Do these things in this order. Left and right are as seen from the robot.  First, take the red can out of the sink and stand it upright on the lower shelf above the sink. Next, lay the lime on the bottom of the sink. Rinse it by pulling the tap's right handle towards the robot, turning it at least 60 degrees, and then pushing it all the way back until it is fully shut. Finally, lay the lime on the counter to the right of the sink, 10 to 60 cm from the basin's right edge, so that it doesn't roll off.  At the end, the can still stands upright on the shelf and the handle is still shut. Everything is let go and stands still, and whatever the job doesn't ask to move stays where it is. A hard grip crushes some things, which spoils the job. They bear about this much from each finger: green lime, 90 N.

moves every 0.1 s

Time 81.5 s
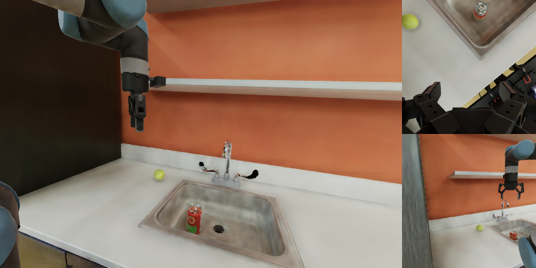C509 R450525367501600501553500415085

R503504500501499499500
R506508500501498498500
R513519500503495496500
R518527500504494494500
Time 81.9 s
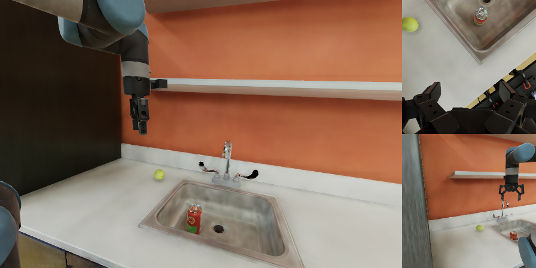C509 R453529367505600504557501418085

R528541500506490491500
R534549500507489490500
R540558500509486489500
R541561500511486488500
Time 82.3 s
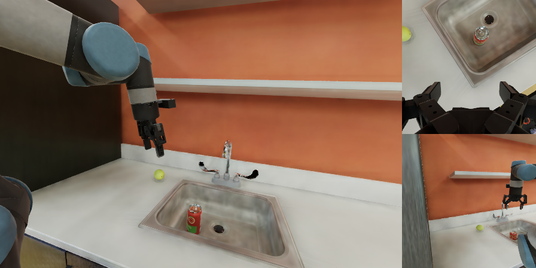C509 R466546368517597516568500427085

R542563500512485488500
R541563500512485489500
R541563501512485490500
R540564503512486491500
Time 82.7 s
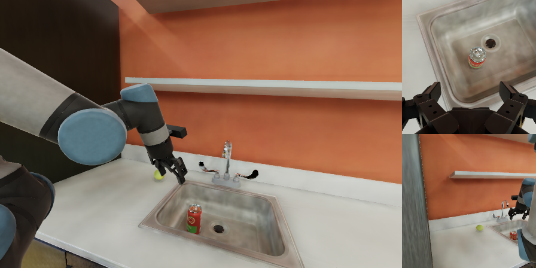C509 R482568369526590535581500441085

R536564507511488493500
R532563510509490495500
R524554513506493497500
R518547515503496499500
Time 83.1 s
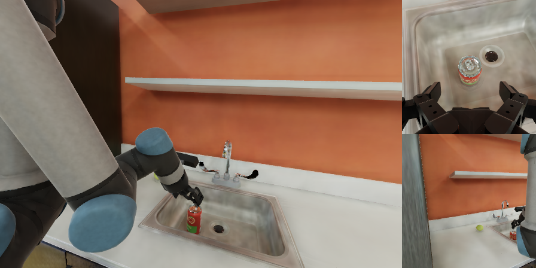C509 R494589373528583548587499451085

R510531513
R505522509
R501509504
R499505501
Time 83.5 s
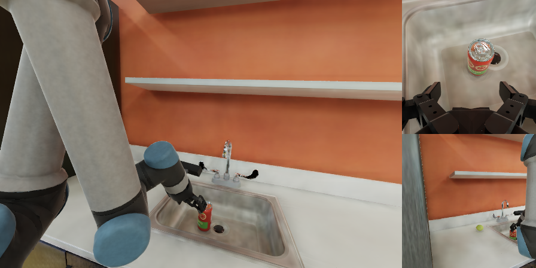C509 R496596376527583549587500452085

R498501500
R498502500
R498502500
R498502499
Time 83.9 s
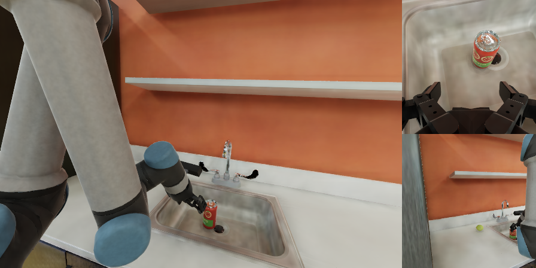C509 R496596376527583549587500452085

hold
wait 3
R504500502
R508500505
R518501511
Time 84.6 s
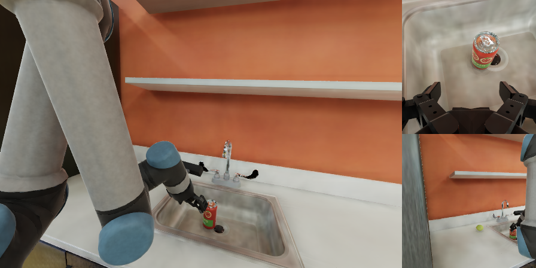C509 R498596377527583549588500452085

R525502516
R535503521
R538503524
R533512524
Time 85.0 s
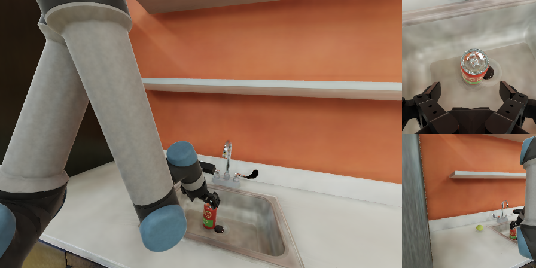C509 R510597384527583549588500452085

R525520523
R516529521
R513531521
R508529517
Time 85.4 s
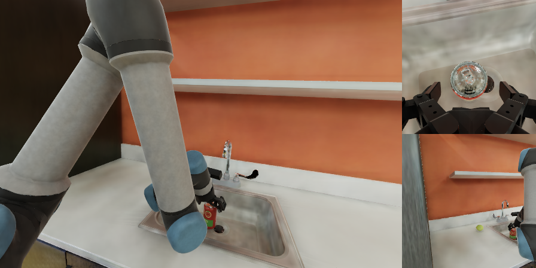C509 R516607392527583548588500452085

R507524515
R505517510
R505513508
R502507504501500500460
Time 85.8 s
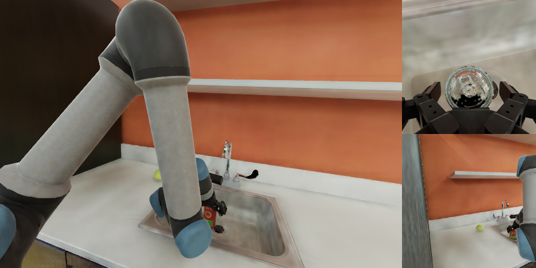C509 R518613395527583549588500452085

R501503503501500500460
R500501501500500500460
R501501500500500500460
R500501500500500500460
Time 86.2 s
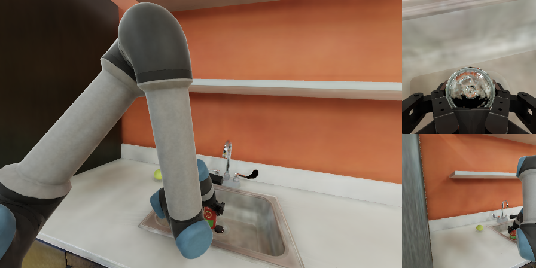C509 R518613396527583549588500452054

R500501500500500500460
R500501500500500500460
R500501500500500500460
R500495500
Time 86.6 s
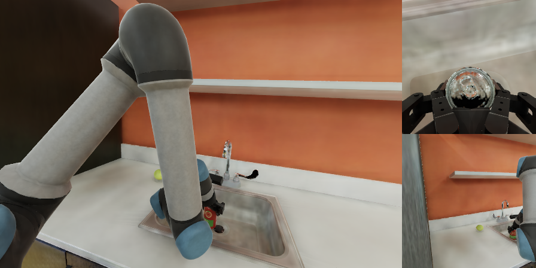C509 R518613396527583549588500452054

R500490500
R500475500
R500464500
R500447500
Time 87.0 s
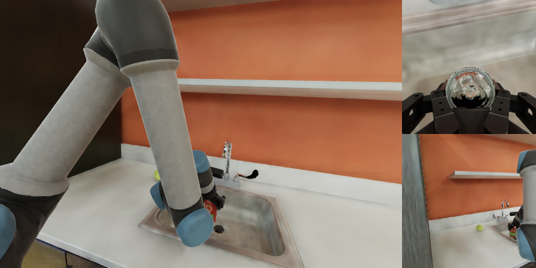C509 R518604396527583549588500452054

R499438501
R498429501
R498427501
R497425501500499499490
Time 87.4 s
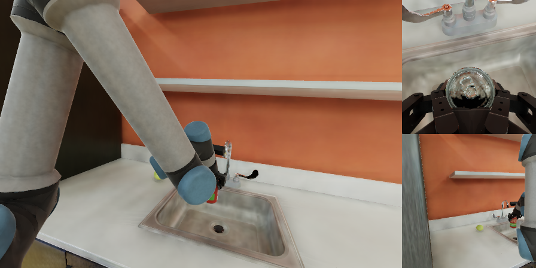C509 R517580395526583549588501452054

R496425501
R496424501499499499490
R496424501
R496424502
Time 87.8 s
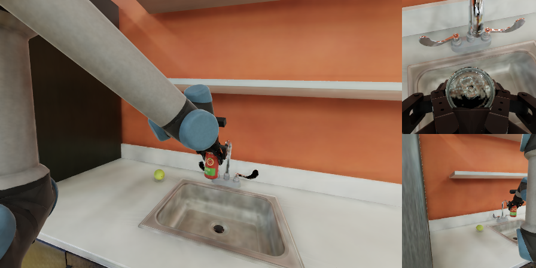C509 R516554396526584548588500452054

R495424502
R495424502500500500490
R495424501
R495424501
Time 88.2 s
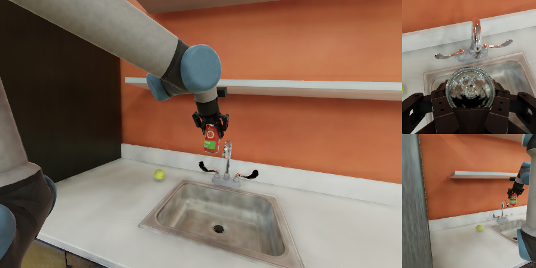C509 R514527396525584547588500452054

R495424501500499499490
R495424501
R495425501499499499490
R495425501
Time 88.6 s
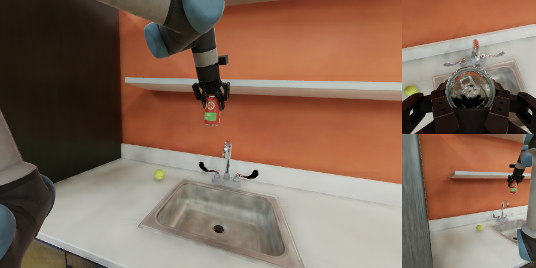C509 R512501396525585547588500453054

R494424501
R494424501
R494425501500500500490
R496426505
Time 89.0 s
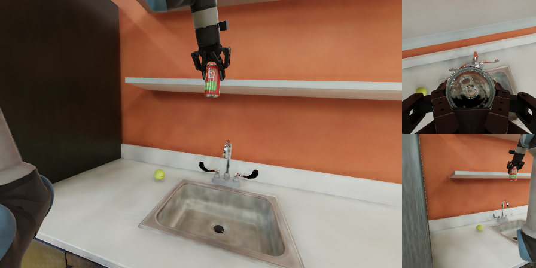C509 R510474396525585546588499453054

R497427509499499500490
R501436522
R504446531
R509464542
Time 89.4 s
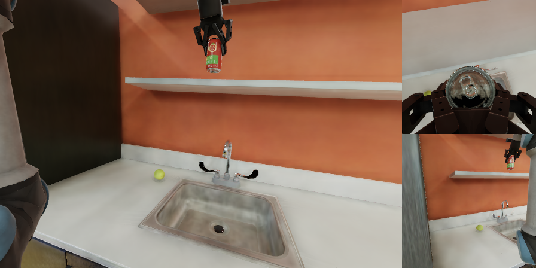C509 R511452405525586546589499454054

R511475546
R513490551
R513496552
R512503548
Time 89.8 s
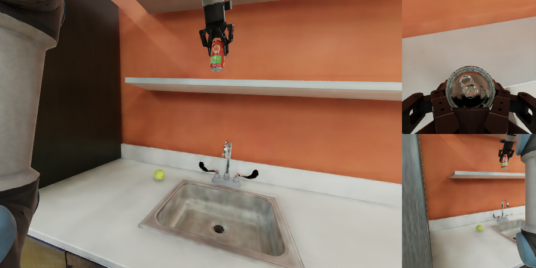C509 R516448422525586546589499454054

R511503544
R508503531
R506501522
R502500509
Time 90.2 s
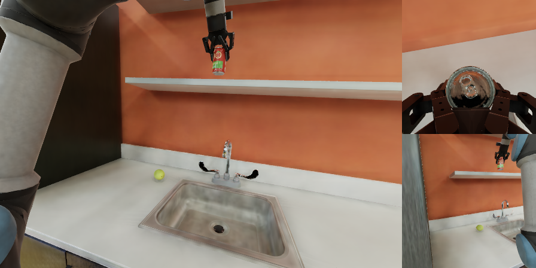C509 R519450433525586546589499454054

R500499505
hold
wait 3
R500505500
R500511500
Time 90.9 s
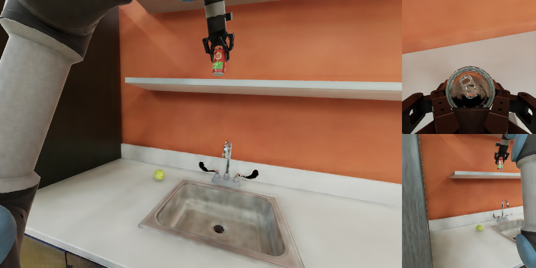C509 R519451434525586546589499454054

R500516500
R500515499
R499512499
R499508499
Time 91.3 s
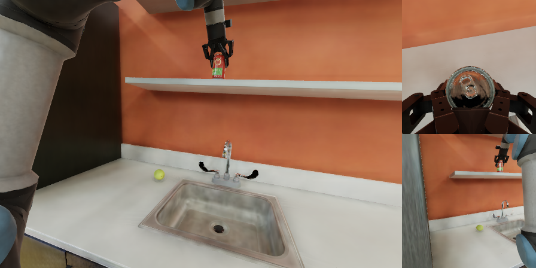C509 R519457434524586545589499454054

R500503499
hold
R499498499
R499498499
R499498499
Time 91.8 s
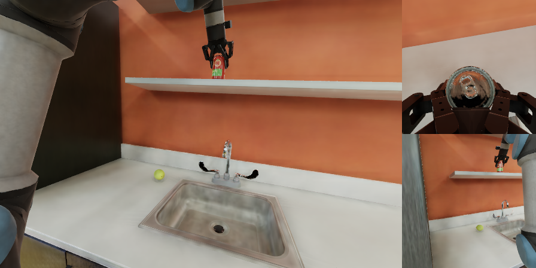C509 R519457434525586546589499454054

hold
hold
R500499499500500500531
R500499499500500500531
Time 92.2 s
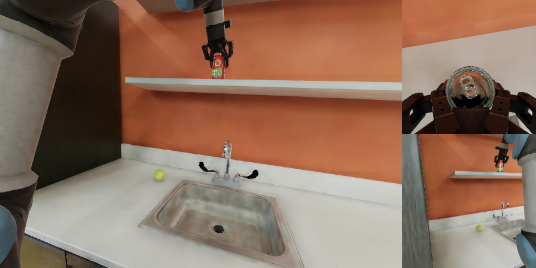C509 R519457434525585546589499454058

R500499500500500500531
R501500500500500500524
R501500500500500500513
hold
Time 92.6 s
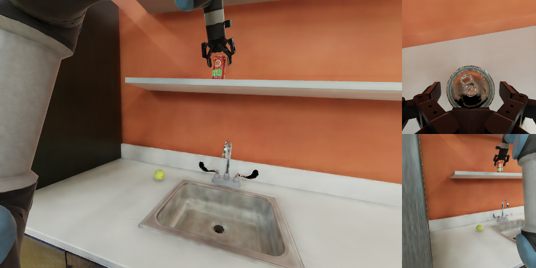C509 R519457434525585546589499454085

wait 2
R498500496
R496500491
R489498479
R484497469
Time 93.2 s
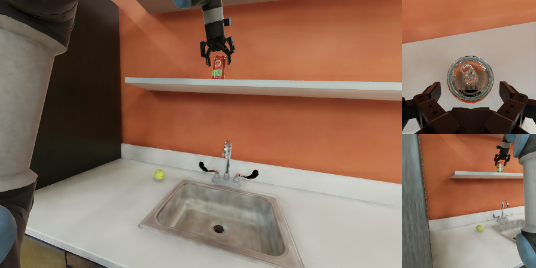C509 R516456429525586546589499454085

R475497459
R471498454499500501500
R461505452
R456511451498500501500
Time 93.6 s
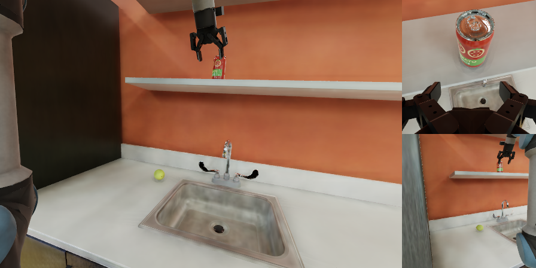C509 R505457413524586545589499454085

R452528462
R454538472498500501500
R458552490
R463557500498500501500
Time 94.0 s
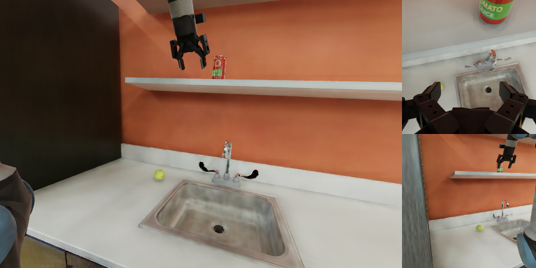C509 R489471404523587543589499454085

R466562510
R467563511498500501500
R468563512
R468563512498500501500
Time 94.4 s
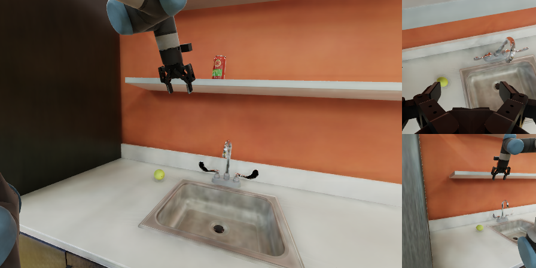C509 R477494408522588541589500454085

R468563512
R467563512498500501500
R468564512
R468564512498499501500
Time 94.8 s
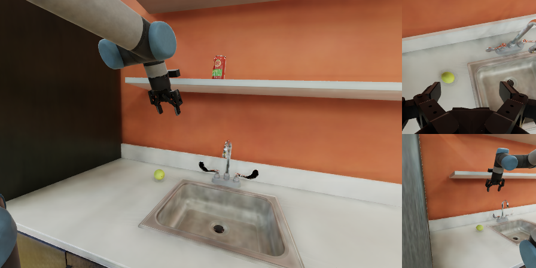C509 R466517413521589540589500454085

R468564512498499501500
R468564512
R469565513498500501500
R470566513498500501500
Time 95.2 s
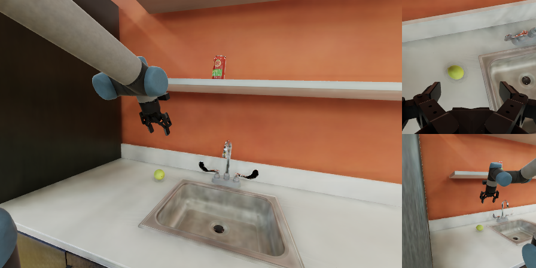C509 R455539418520590538589500455085

R474567515
R478568515498500501500
R486568517
R491567518
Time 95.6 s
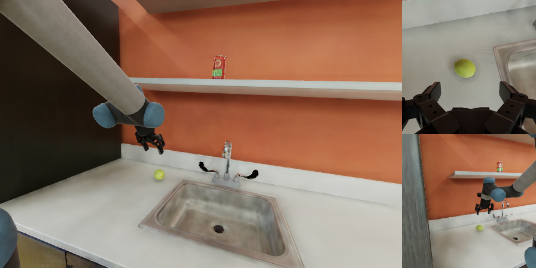C509 R448563424519591537589500455085

R497557517
R500548515
R502531510
R502522506
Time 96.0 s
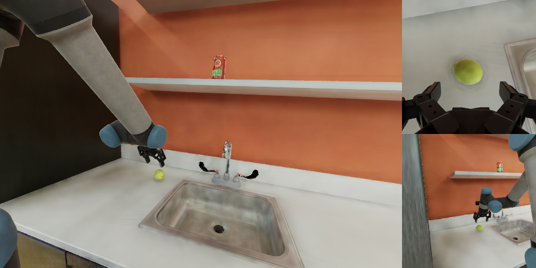C509 R448579429519591537589500455085

R501509503
R500505501
hold
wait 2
R500506503
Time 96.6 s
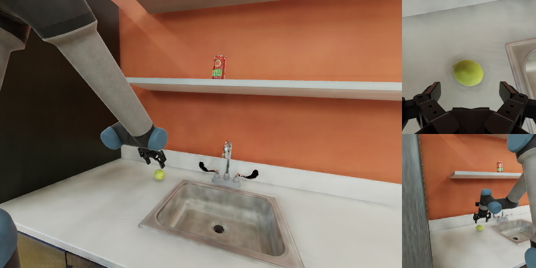C509 R448580430519591537589500455085

R501510505
R503521511
R505529514
R506533515
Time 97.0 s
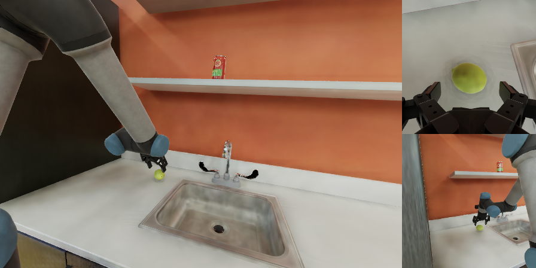C509 R450588433519591536589500455085

R506529513
R504521509
R504516507
R502508503500500500460
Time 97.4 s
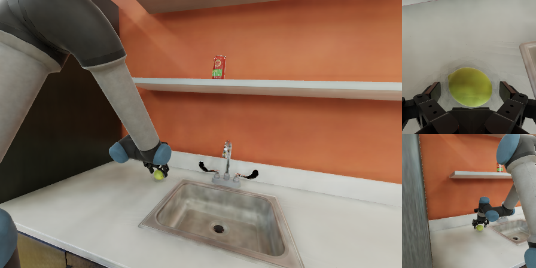C509 R451596436519591536589500455085

R502504502500500500460
R501500501500500500460
R501500501500500500460
R500500501500500501460
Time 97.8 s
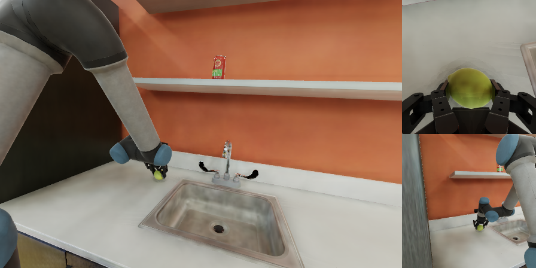C509 R451596437519591536589500455054

R500501500500500501460
R500501500500500500460
R500500500500500500460
R500501500
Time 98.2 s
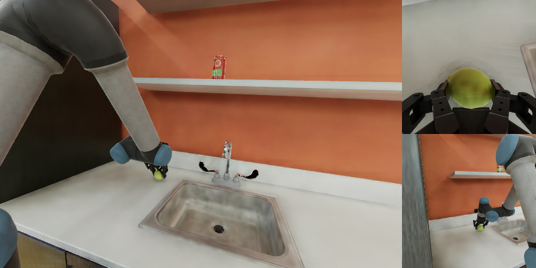C509 R451596437518591537589500455054

R500496500
R500490500
R503477498
R505468496
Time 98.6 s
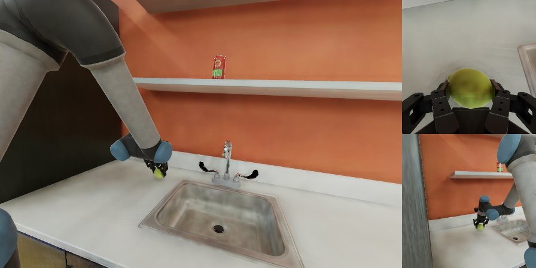C509 R452592436518592536589500455054

R517468489500497500490
R526475482500495500490
R541486471500493499490
R548493464501492499490
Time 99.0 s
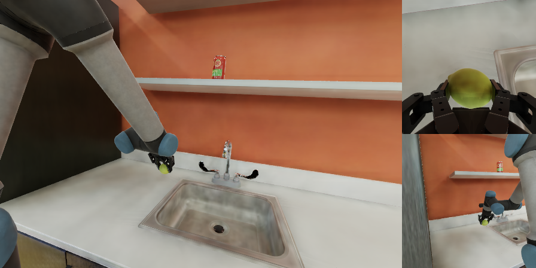C509 R462585429516592537592500461054

R554499459501491500490
R555499459501491500490
R556501460500491500490
R557503461500491499490
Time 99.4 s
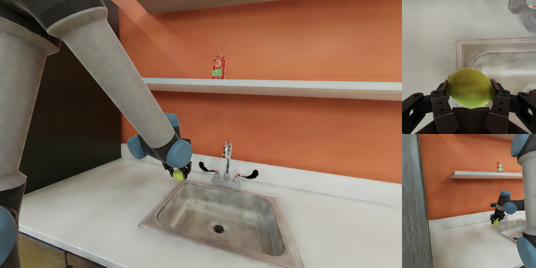C509 R482585414511592539596500471054

R559509464500490500490
R559513466501490500490
R560519471500490500490
R560522474500491500490
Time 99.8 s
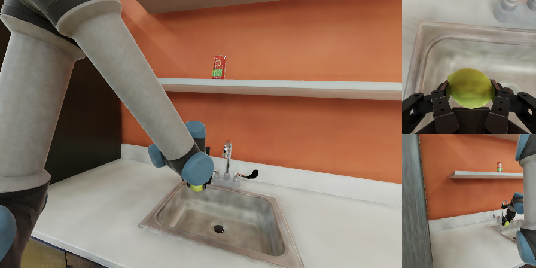C509 R504591402507592540599500484054

R561527479500491500490
R560530481501491500490
R559532483500490500490
R559532484500490500490
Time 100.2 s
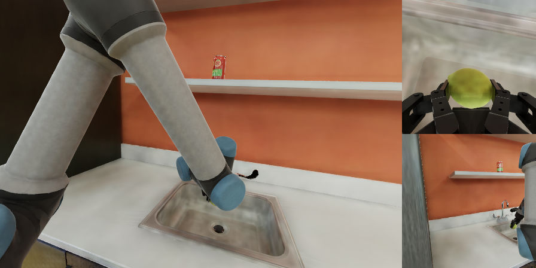C509 R525602395502591540600500496054

R550534486500492500490
R541535489501494500490
R526536493500496500490
R518536496
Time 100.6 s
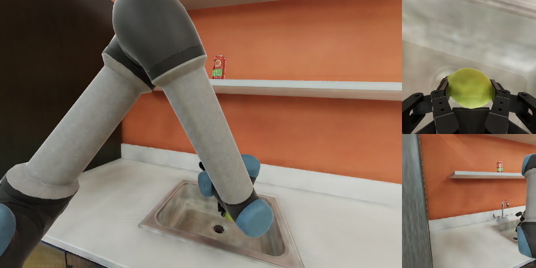C509 R539615391498591540600501503054

R508530498
R504523499
R502514500
R501510500
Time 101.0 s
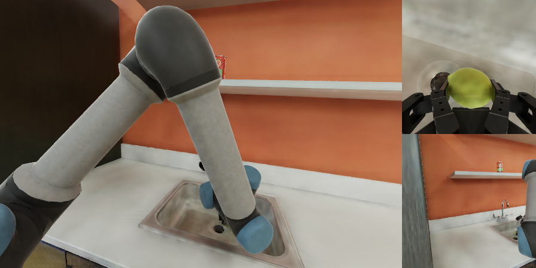C509 R540623391498592540600501503054

R501505500
hold
hold
hold
hold
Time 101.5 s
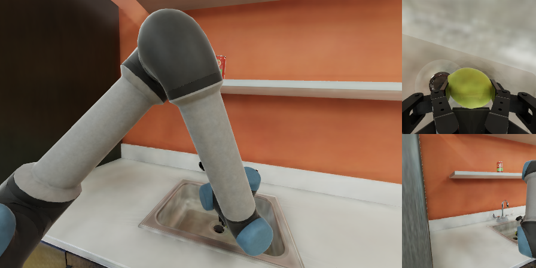C509 R540624391498592540600500503054

R501499500500500500531
R501499500500500500531
R501499500500500500531
R500499500500500499524
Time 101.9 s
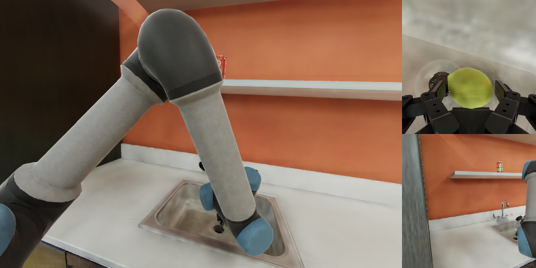C509 R540624391498592540600500503078

R500499500500500500513
hold
hold
hold
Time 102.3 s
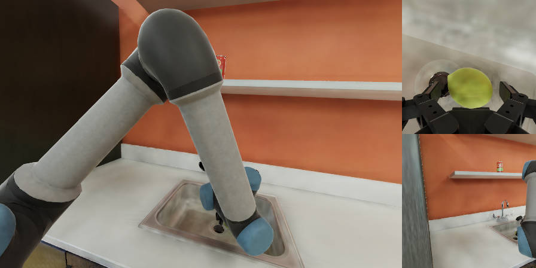C509 R540624391498592540600501503085

hold
R500495498
R500491496
R501478490
R502468487500499500500
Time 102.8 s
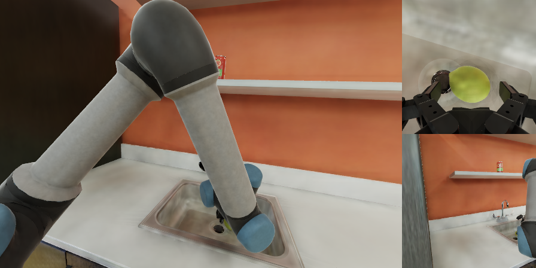C509 R540619389498592540600500504085

R508454487500494500460
R513448490500490500460
R523441496501483500460
R528439502501479500460
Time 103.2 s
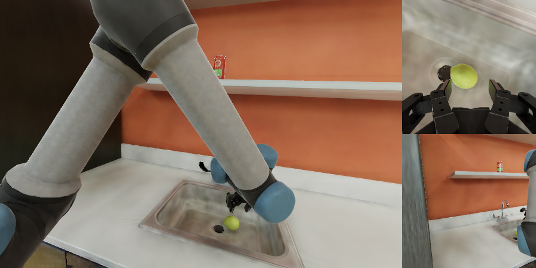C509 R546600386492591540598501518050

R534438508501475499467
R535438509500474499478
R538443517500472499492
R539447524499470500500
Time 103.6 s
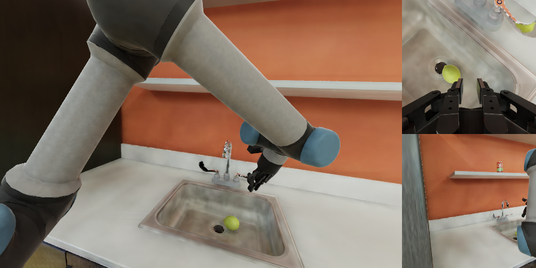C509 R559578390480591535587500550022

R538463538499470499500
R536475545499470499500
R530489549499473499500
R525493547498475499500
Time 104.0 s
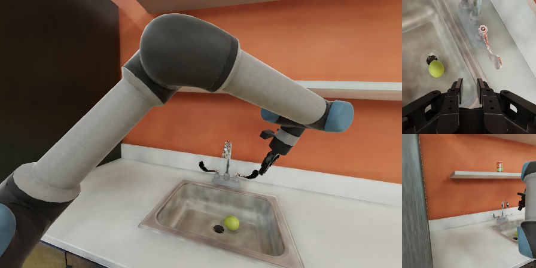C509 R572568406470592525563499577022

R517498540499481499500
R512501535499484500500
R506503523499490500500
R503504516499492500500
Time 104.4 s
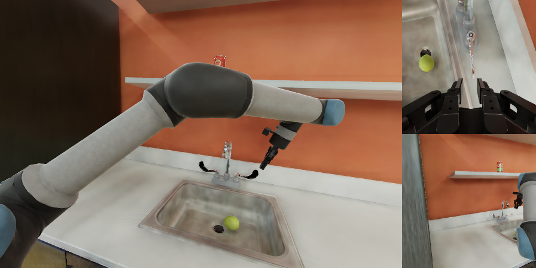C509 R576567417467593518548500588022

R500504507500497500500
R499504504
R498504501
R499502501
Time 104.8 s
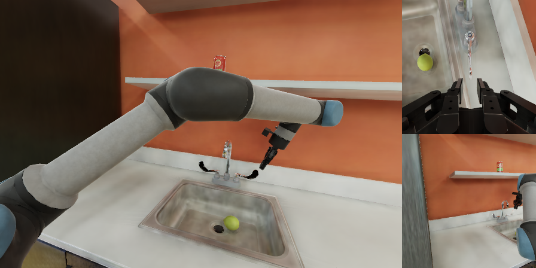C509 R577568418467593518547500588022

hold
hold
R499502501
hold
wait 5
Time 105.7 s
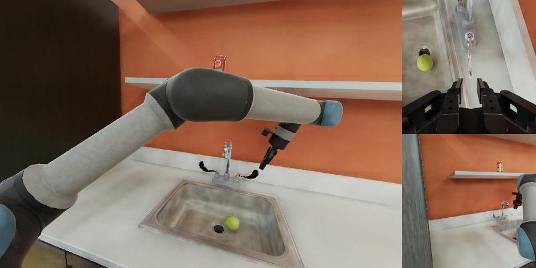C509 R576568418467593518546500589022

hold
R498504501
R497509502
R493520504
R490527506
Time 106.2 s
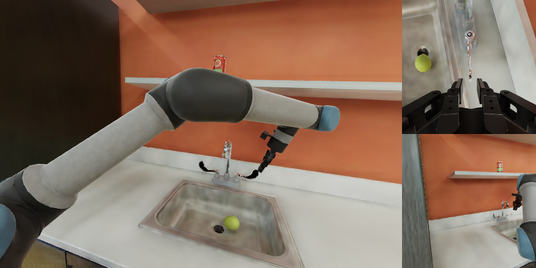C509 R575573419467593517546500589022

R487531506
R488529506
R488519499501506500500
R489511494501512501500
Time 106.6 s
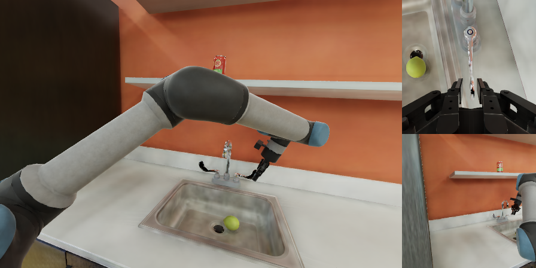C509 R570584420467592519550500587022

R486501486502520502500
R486497483502525503500
R483495481503529503500
R483495482503529502500
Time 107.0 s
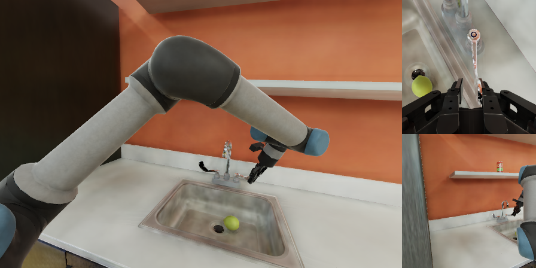C509 R564585415471591531574501568022

R482495485504529502500
R482495488504530502500
R481495491504530502500
R481496492504530501500
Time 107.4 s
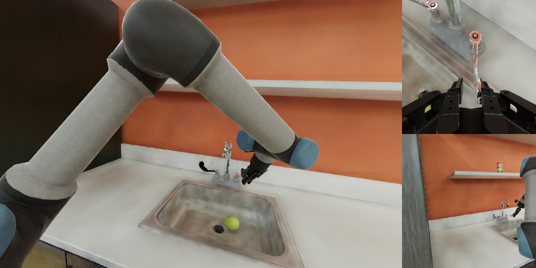C509 R557585411482588544593501536022

R480496494504529500500
R480496496505529500500
R482496498504526500500
R485496500504522500500
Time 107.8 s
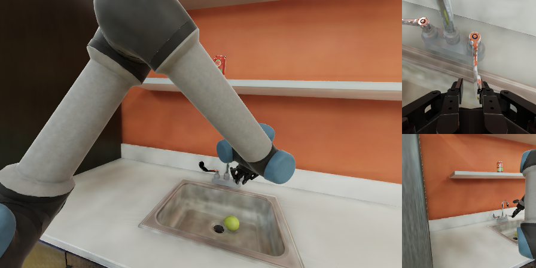C509 R550585410499586551600500502022

R490496500502515500500
R493496500502510500500
R497496500500504500500
R499497500
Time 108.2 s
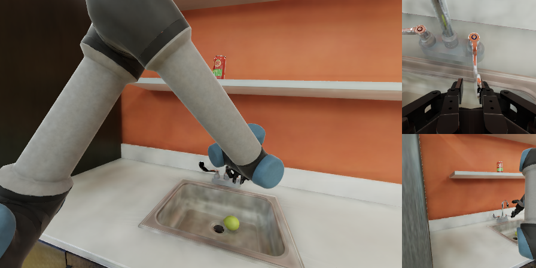C509 R547585410504585552600501491022

R500497500
R500497499
R500497499
R500498500
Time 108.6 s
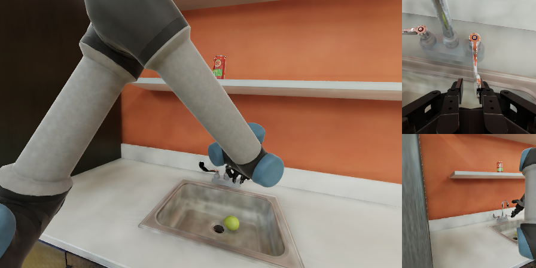C509 R547584410504585552600501491022

hold
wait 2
R503499499500498499500
R505499499500496499500
R512500500499490500500
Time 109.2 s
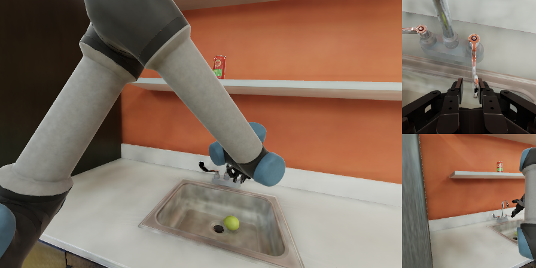C509 R548583410503585552600500494022

R517501500498485501500
R526502501497478500500
R530502502496474500500
R530502506496472499500
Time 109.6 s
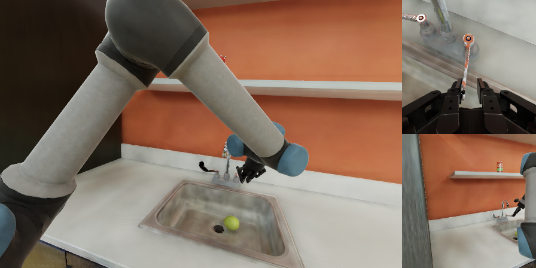C509 R557583411489587548598500522022

R526502508496471499500
R522503510496471498500
R520503511496470498500
R518504514496470498500
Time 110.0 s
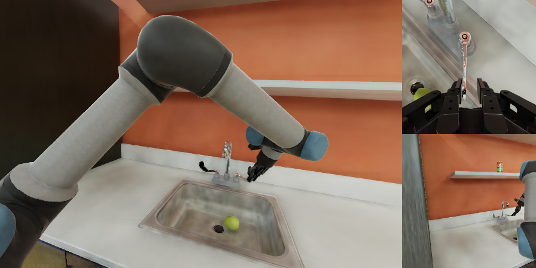C509 R565583415476590537583499556022

R516504515496470498500
R513504516497473498500
R511504515497475498500
R507504512498481498500
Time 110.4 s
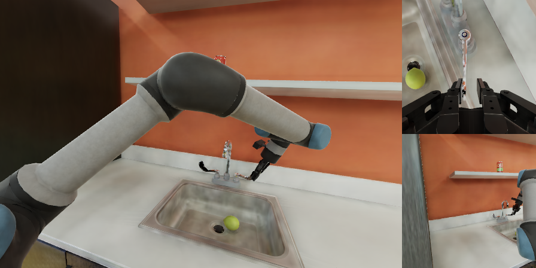C509 R570583420469592524560500580022

R505504510499485499500
R502504507499491499500
R502504506499492500500
R501504504499494500500
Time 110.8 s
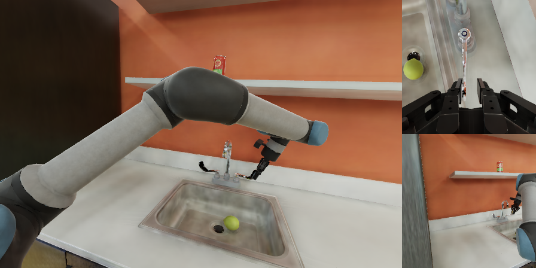C509 R572583422467593518549500587022

R501504504500495500500
R500504503
R500504502
R499505501
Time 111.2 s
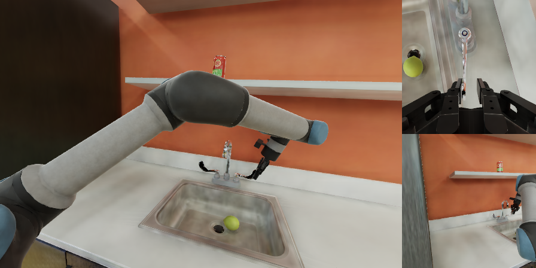C509 R572583423467593517546500589022

R499505501
R499504501
R500502502
R500502501
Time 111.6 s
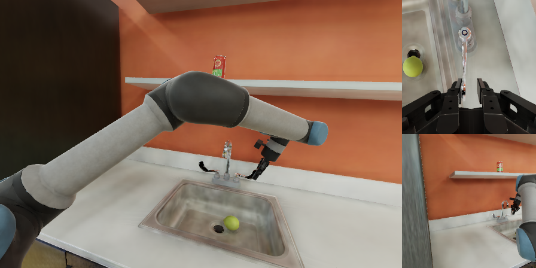C509 R572584423467593517546500589022

R500502501
R500502501
R500502501
R500502501
R500502501
R500502501
R500502501
R500502501
R500498498
R501493496
R505479491
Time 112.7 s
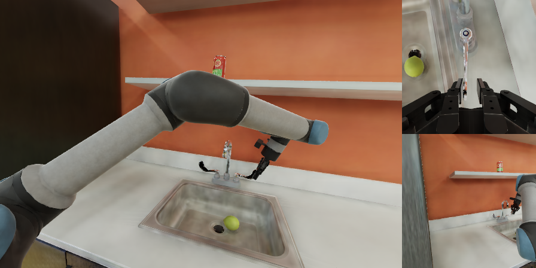C509 R572582422467593517546500589022

R509468488
R512461487
R513462488
R507473482500505500500
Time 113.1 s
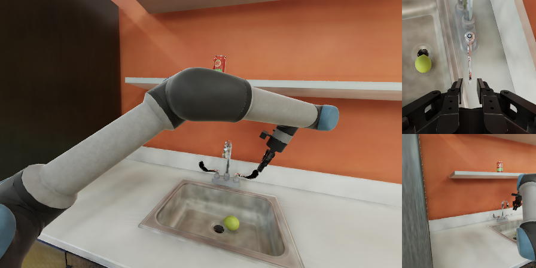C509 R575570418467593517546500589022

R501484475500510500500
R491497463500517501540
R486500457501521501540
R473509451501526501540
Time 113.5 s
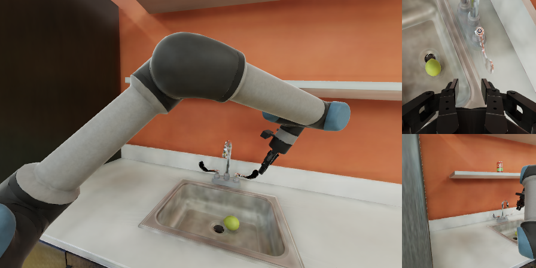C509 R571569406470592524564500577040

R465515450501529501540
R457523451501532501539
R455527453501532501528
R456538463501532500516
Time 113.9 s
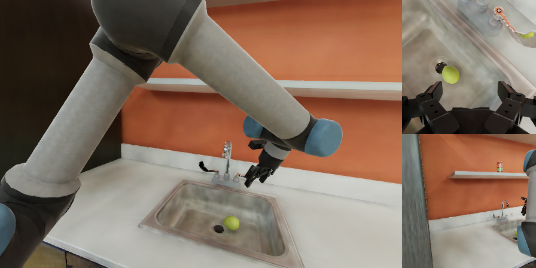C509 R556579389481592535588500547083

R459547471501530500500
R467554486501526500500
R473556494501522500500
R482549502500516500500
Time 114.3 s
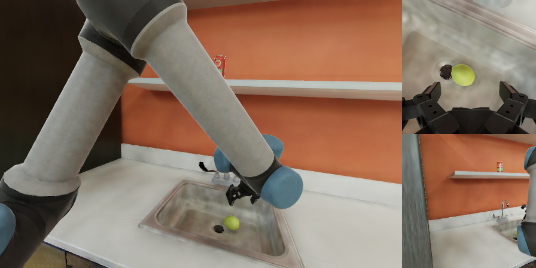C509 R545597384494591540598499517085

R485543503500513501500
R491529503500508501500
R493521502500505501500
R496510501
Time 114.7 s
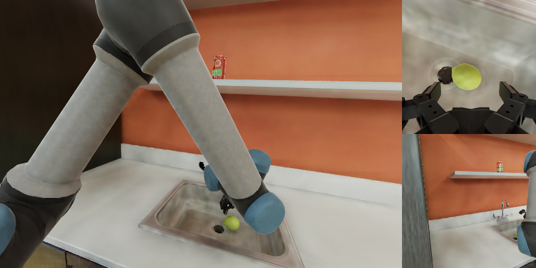C509 R542607386497591541600499508085

R497505500
R497502499
R498502499
R498502499
R498501499
R498501499
hold
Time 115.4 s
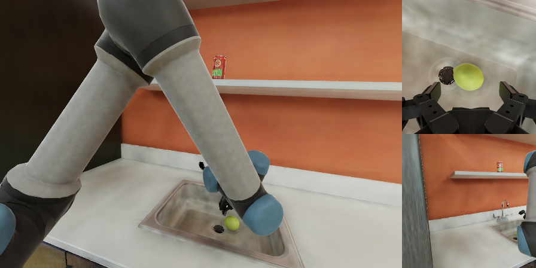C509 R541608386497591541600500508085

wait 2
R500505501
R499510502
R498522506
R497530509
R497533511
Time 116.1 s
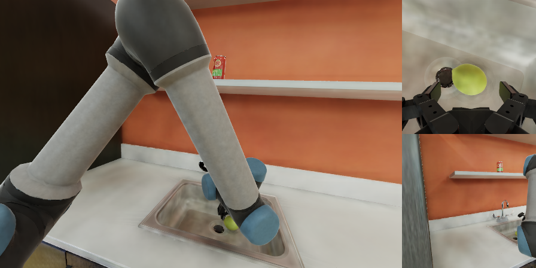C509 R540616388497591541600500507085

R499529512
R500521510
R500516508
R500508504500500500460
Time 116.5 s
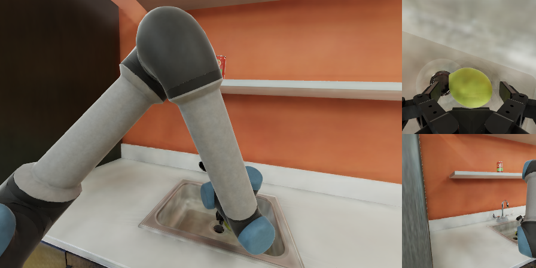C509 R540623391497591541600500507085

R501504502500500500460
R501501501500500500460
R501501501500500500460
R500501501500500500460
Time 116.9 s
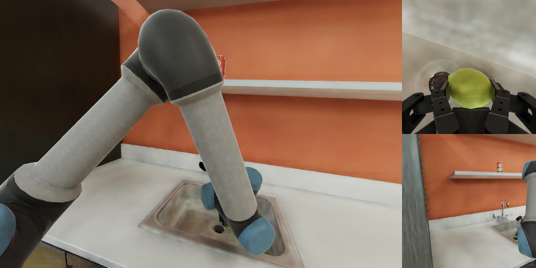C509 R540624391497591541600500507054

R500501501500500500460
R500501500500500500460
R500501500500500500460
hold
R500496500
R500490500
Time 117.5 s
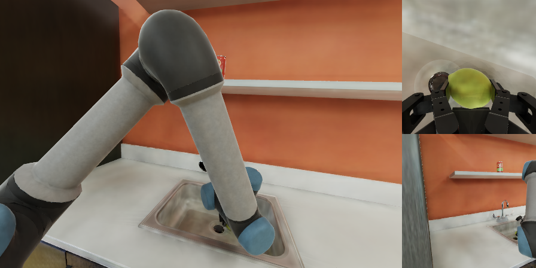C509 R540623391497591541600500507054

R501476499
R503464498500501500490
R511449493500503499490
R518441488500506499490
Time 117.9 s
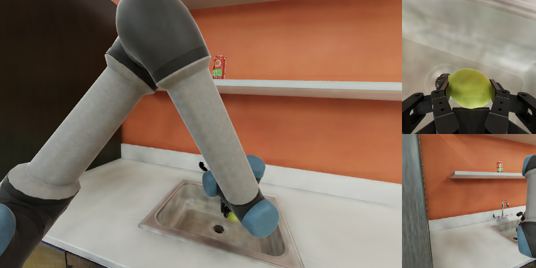C509 R542611390497591540600501505054

R528436482500508499490
R532436480500509500490
R543444476500509499490
R551452474500510499490
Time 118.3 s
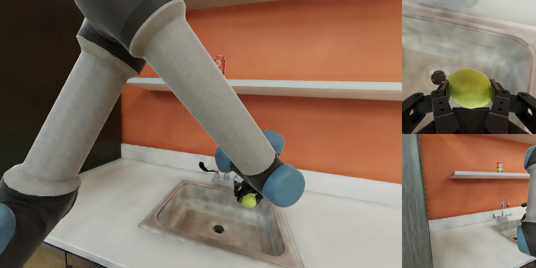C509 R554590383502592540600501495054

R561470471501510499490
R565481471501509500490
R568492471500508500490
R568495471500508500490
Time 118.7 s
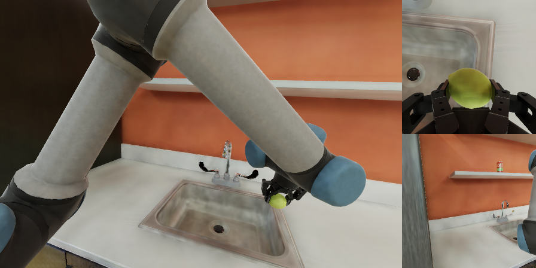C509 R577584373506591540599501484054

R568497471500509499490
R567498470500509499490
R567498471500509500490
R567499470500509500490
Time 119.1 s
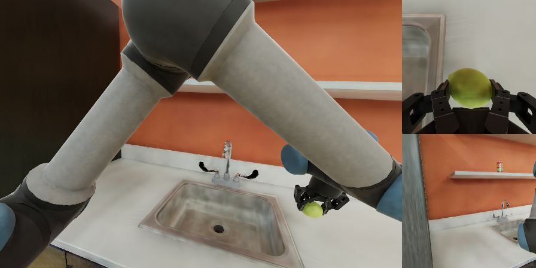C509 R601584363511591539596500473054

R563501472500508500490
R557505474500507500490
R541516481500505500490
R528526486501504500490
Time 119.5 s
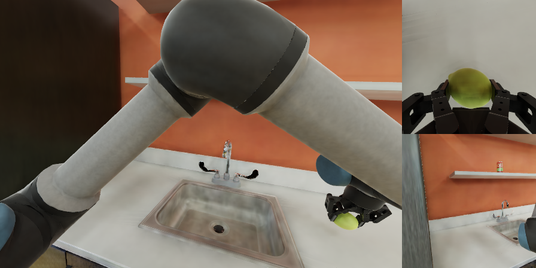C509 R619587355514591538594500466054

R512527493
R506522496
R502514498
R501511498
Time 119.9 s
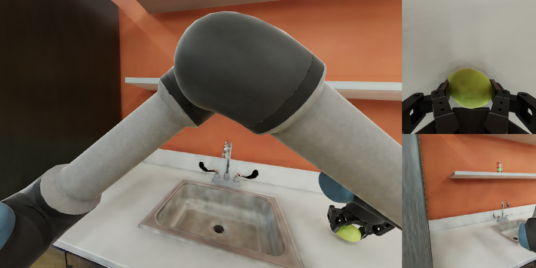C509 R622595354514591538594500465054

R501506498
R501502498
R501501498
R500501498
R500501498
R500501498
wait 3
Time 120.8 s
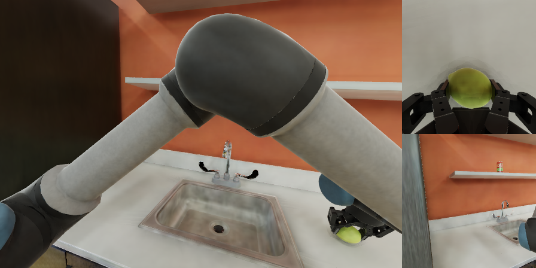C509 R622596354515591538593500464054

R500500499499500500531
R500500499499500500531
R500500499500500500531
R500499501500500500525
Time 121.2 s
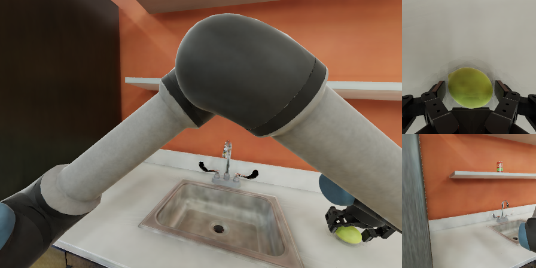C509 R622596353515591538593500464078

R499495499500500500513
R499491497
R497479493
R496470490
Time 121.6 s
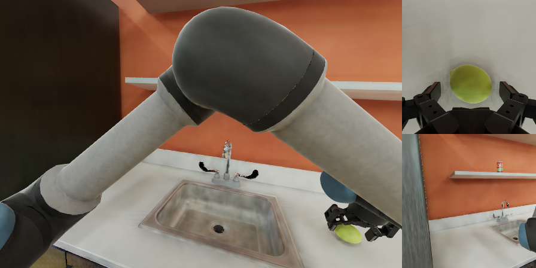C509 R621593351514592538593500464085

R494457485
R494450482
R494451482
R495457485
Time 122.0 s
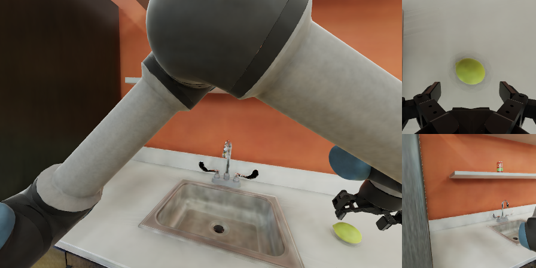C509 R618578345514592538593501464085

R497470490
R498477494
R500487497
R500490499
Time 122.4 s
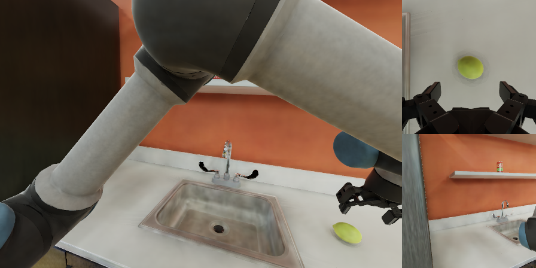C509 R617572343514592538593501464085

R501493500
R501493501
R501494501
R501494501
R501495501
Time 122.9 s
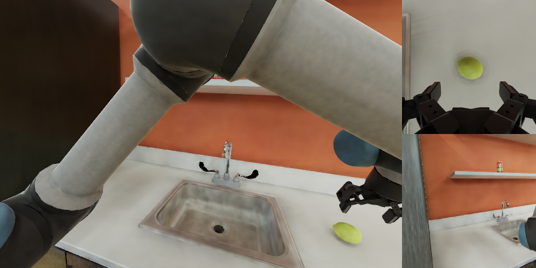C509 R617571343514591538593500464085

R501497500
R501498500
hold
hold
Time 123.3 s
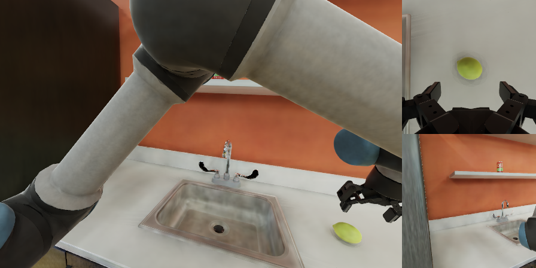C509 R618571343515591538593500464085

hold
hold
hold
hold
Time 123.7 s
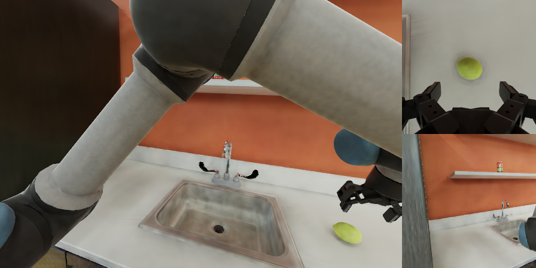C509 R618571343515591538593500464085

hold
hold
hold
hold
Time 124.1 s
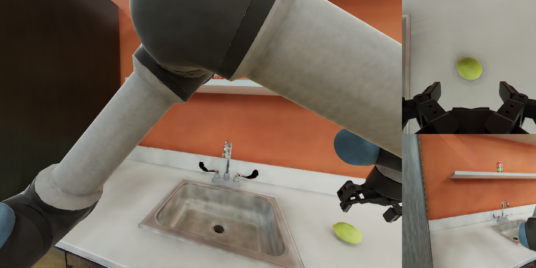C509 R618571343515591538593500464085

hold
hold
hold
hold
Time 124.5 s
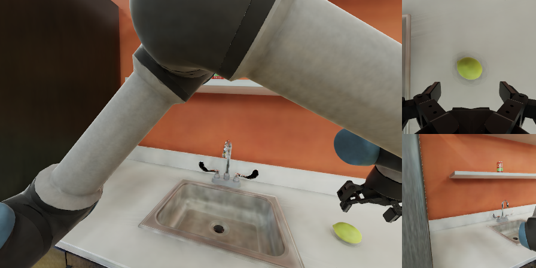C509 R618571343515591538593500464085

done
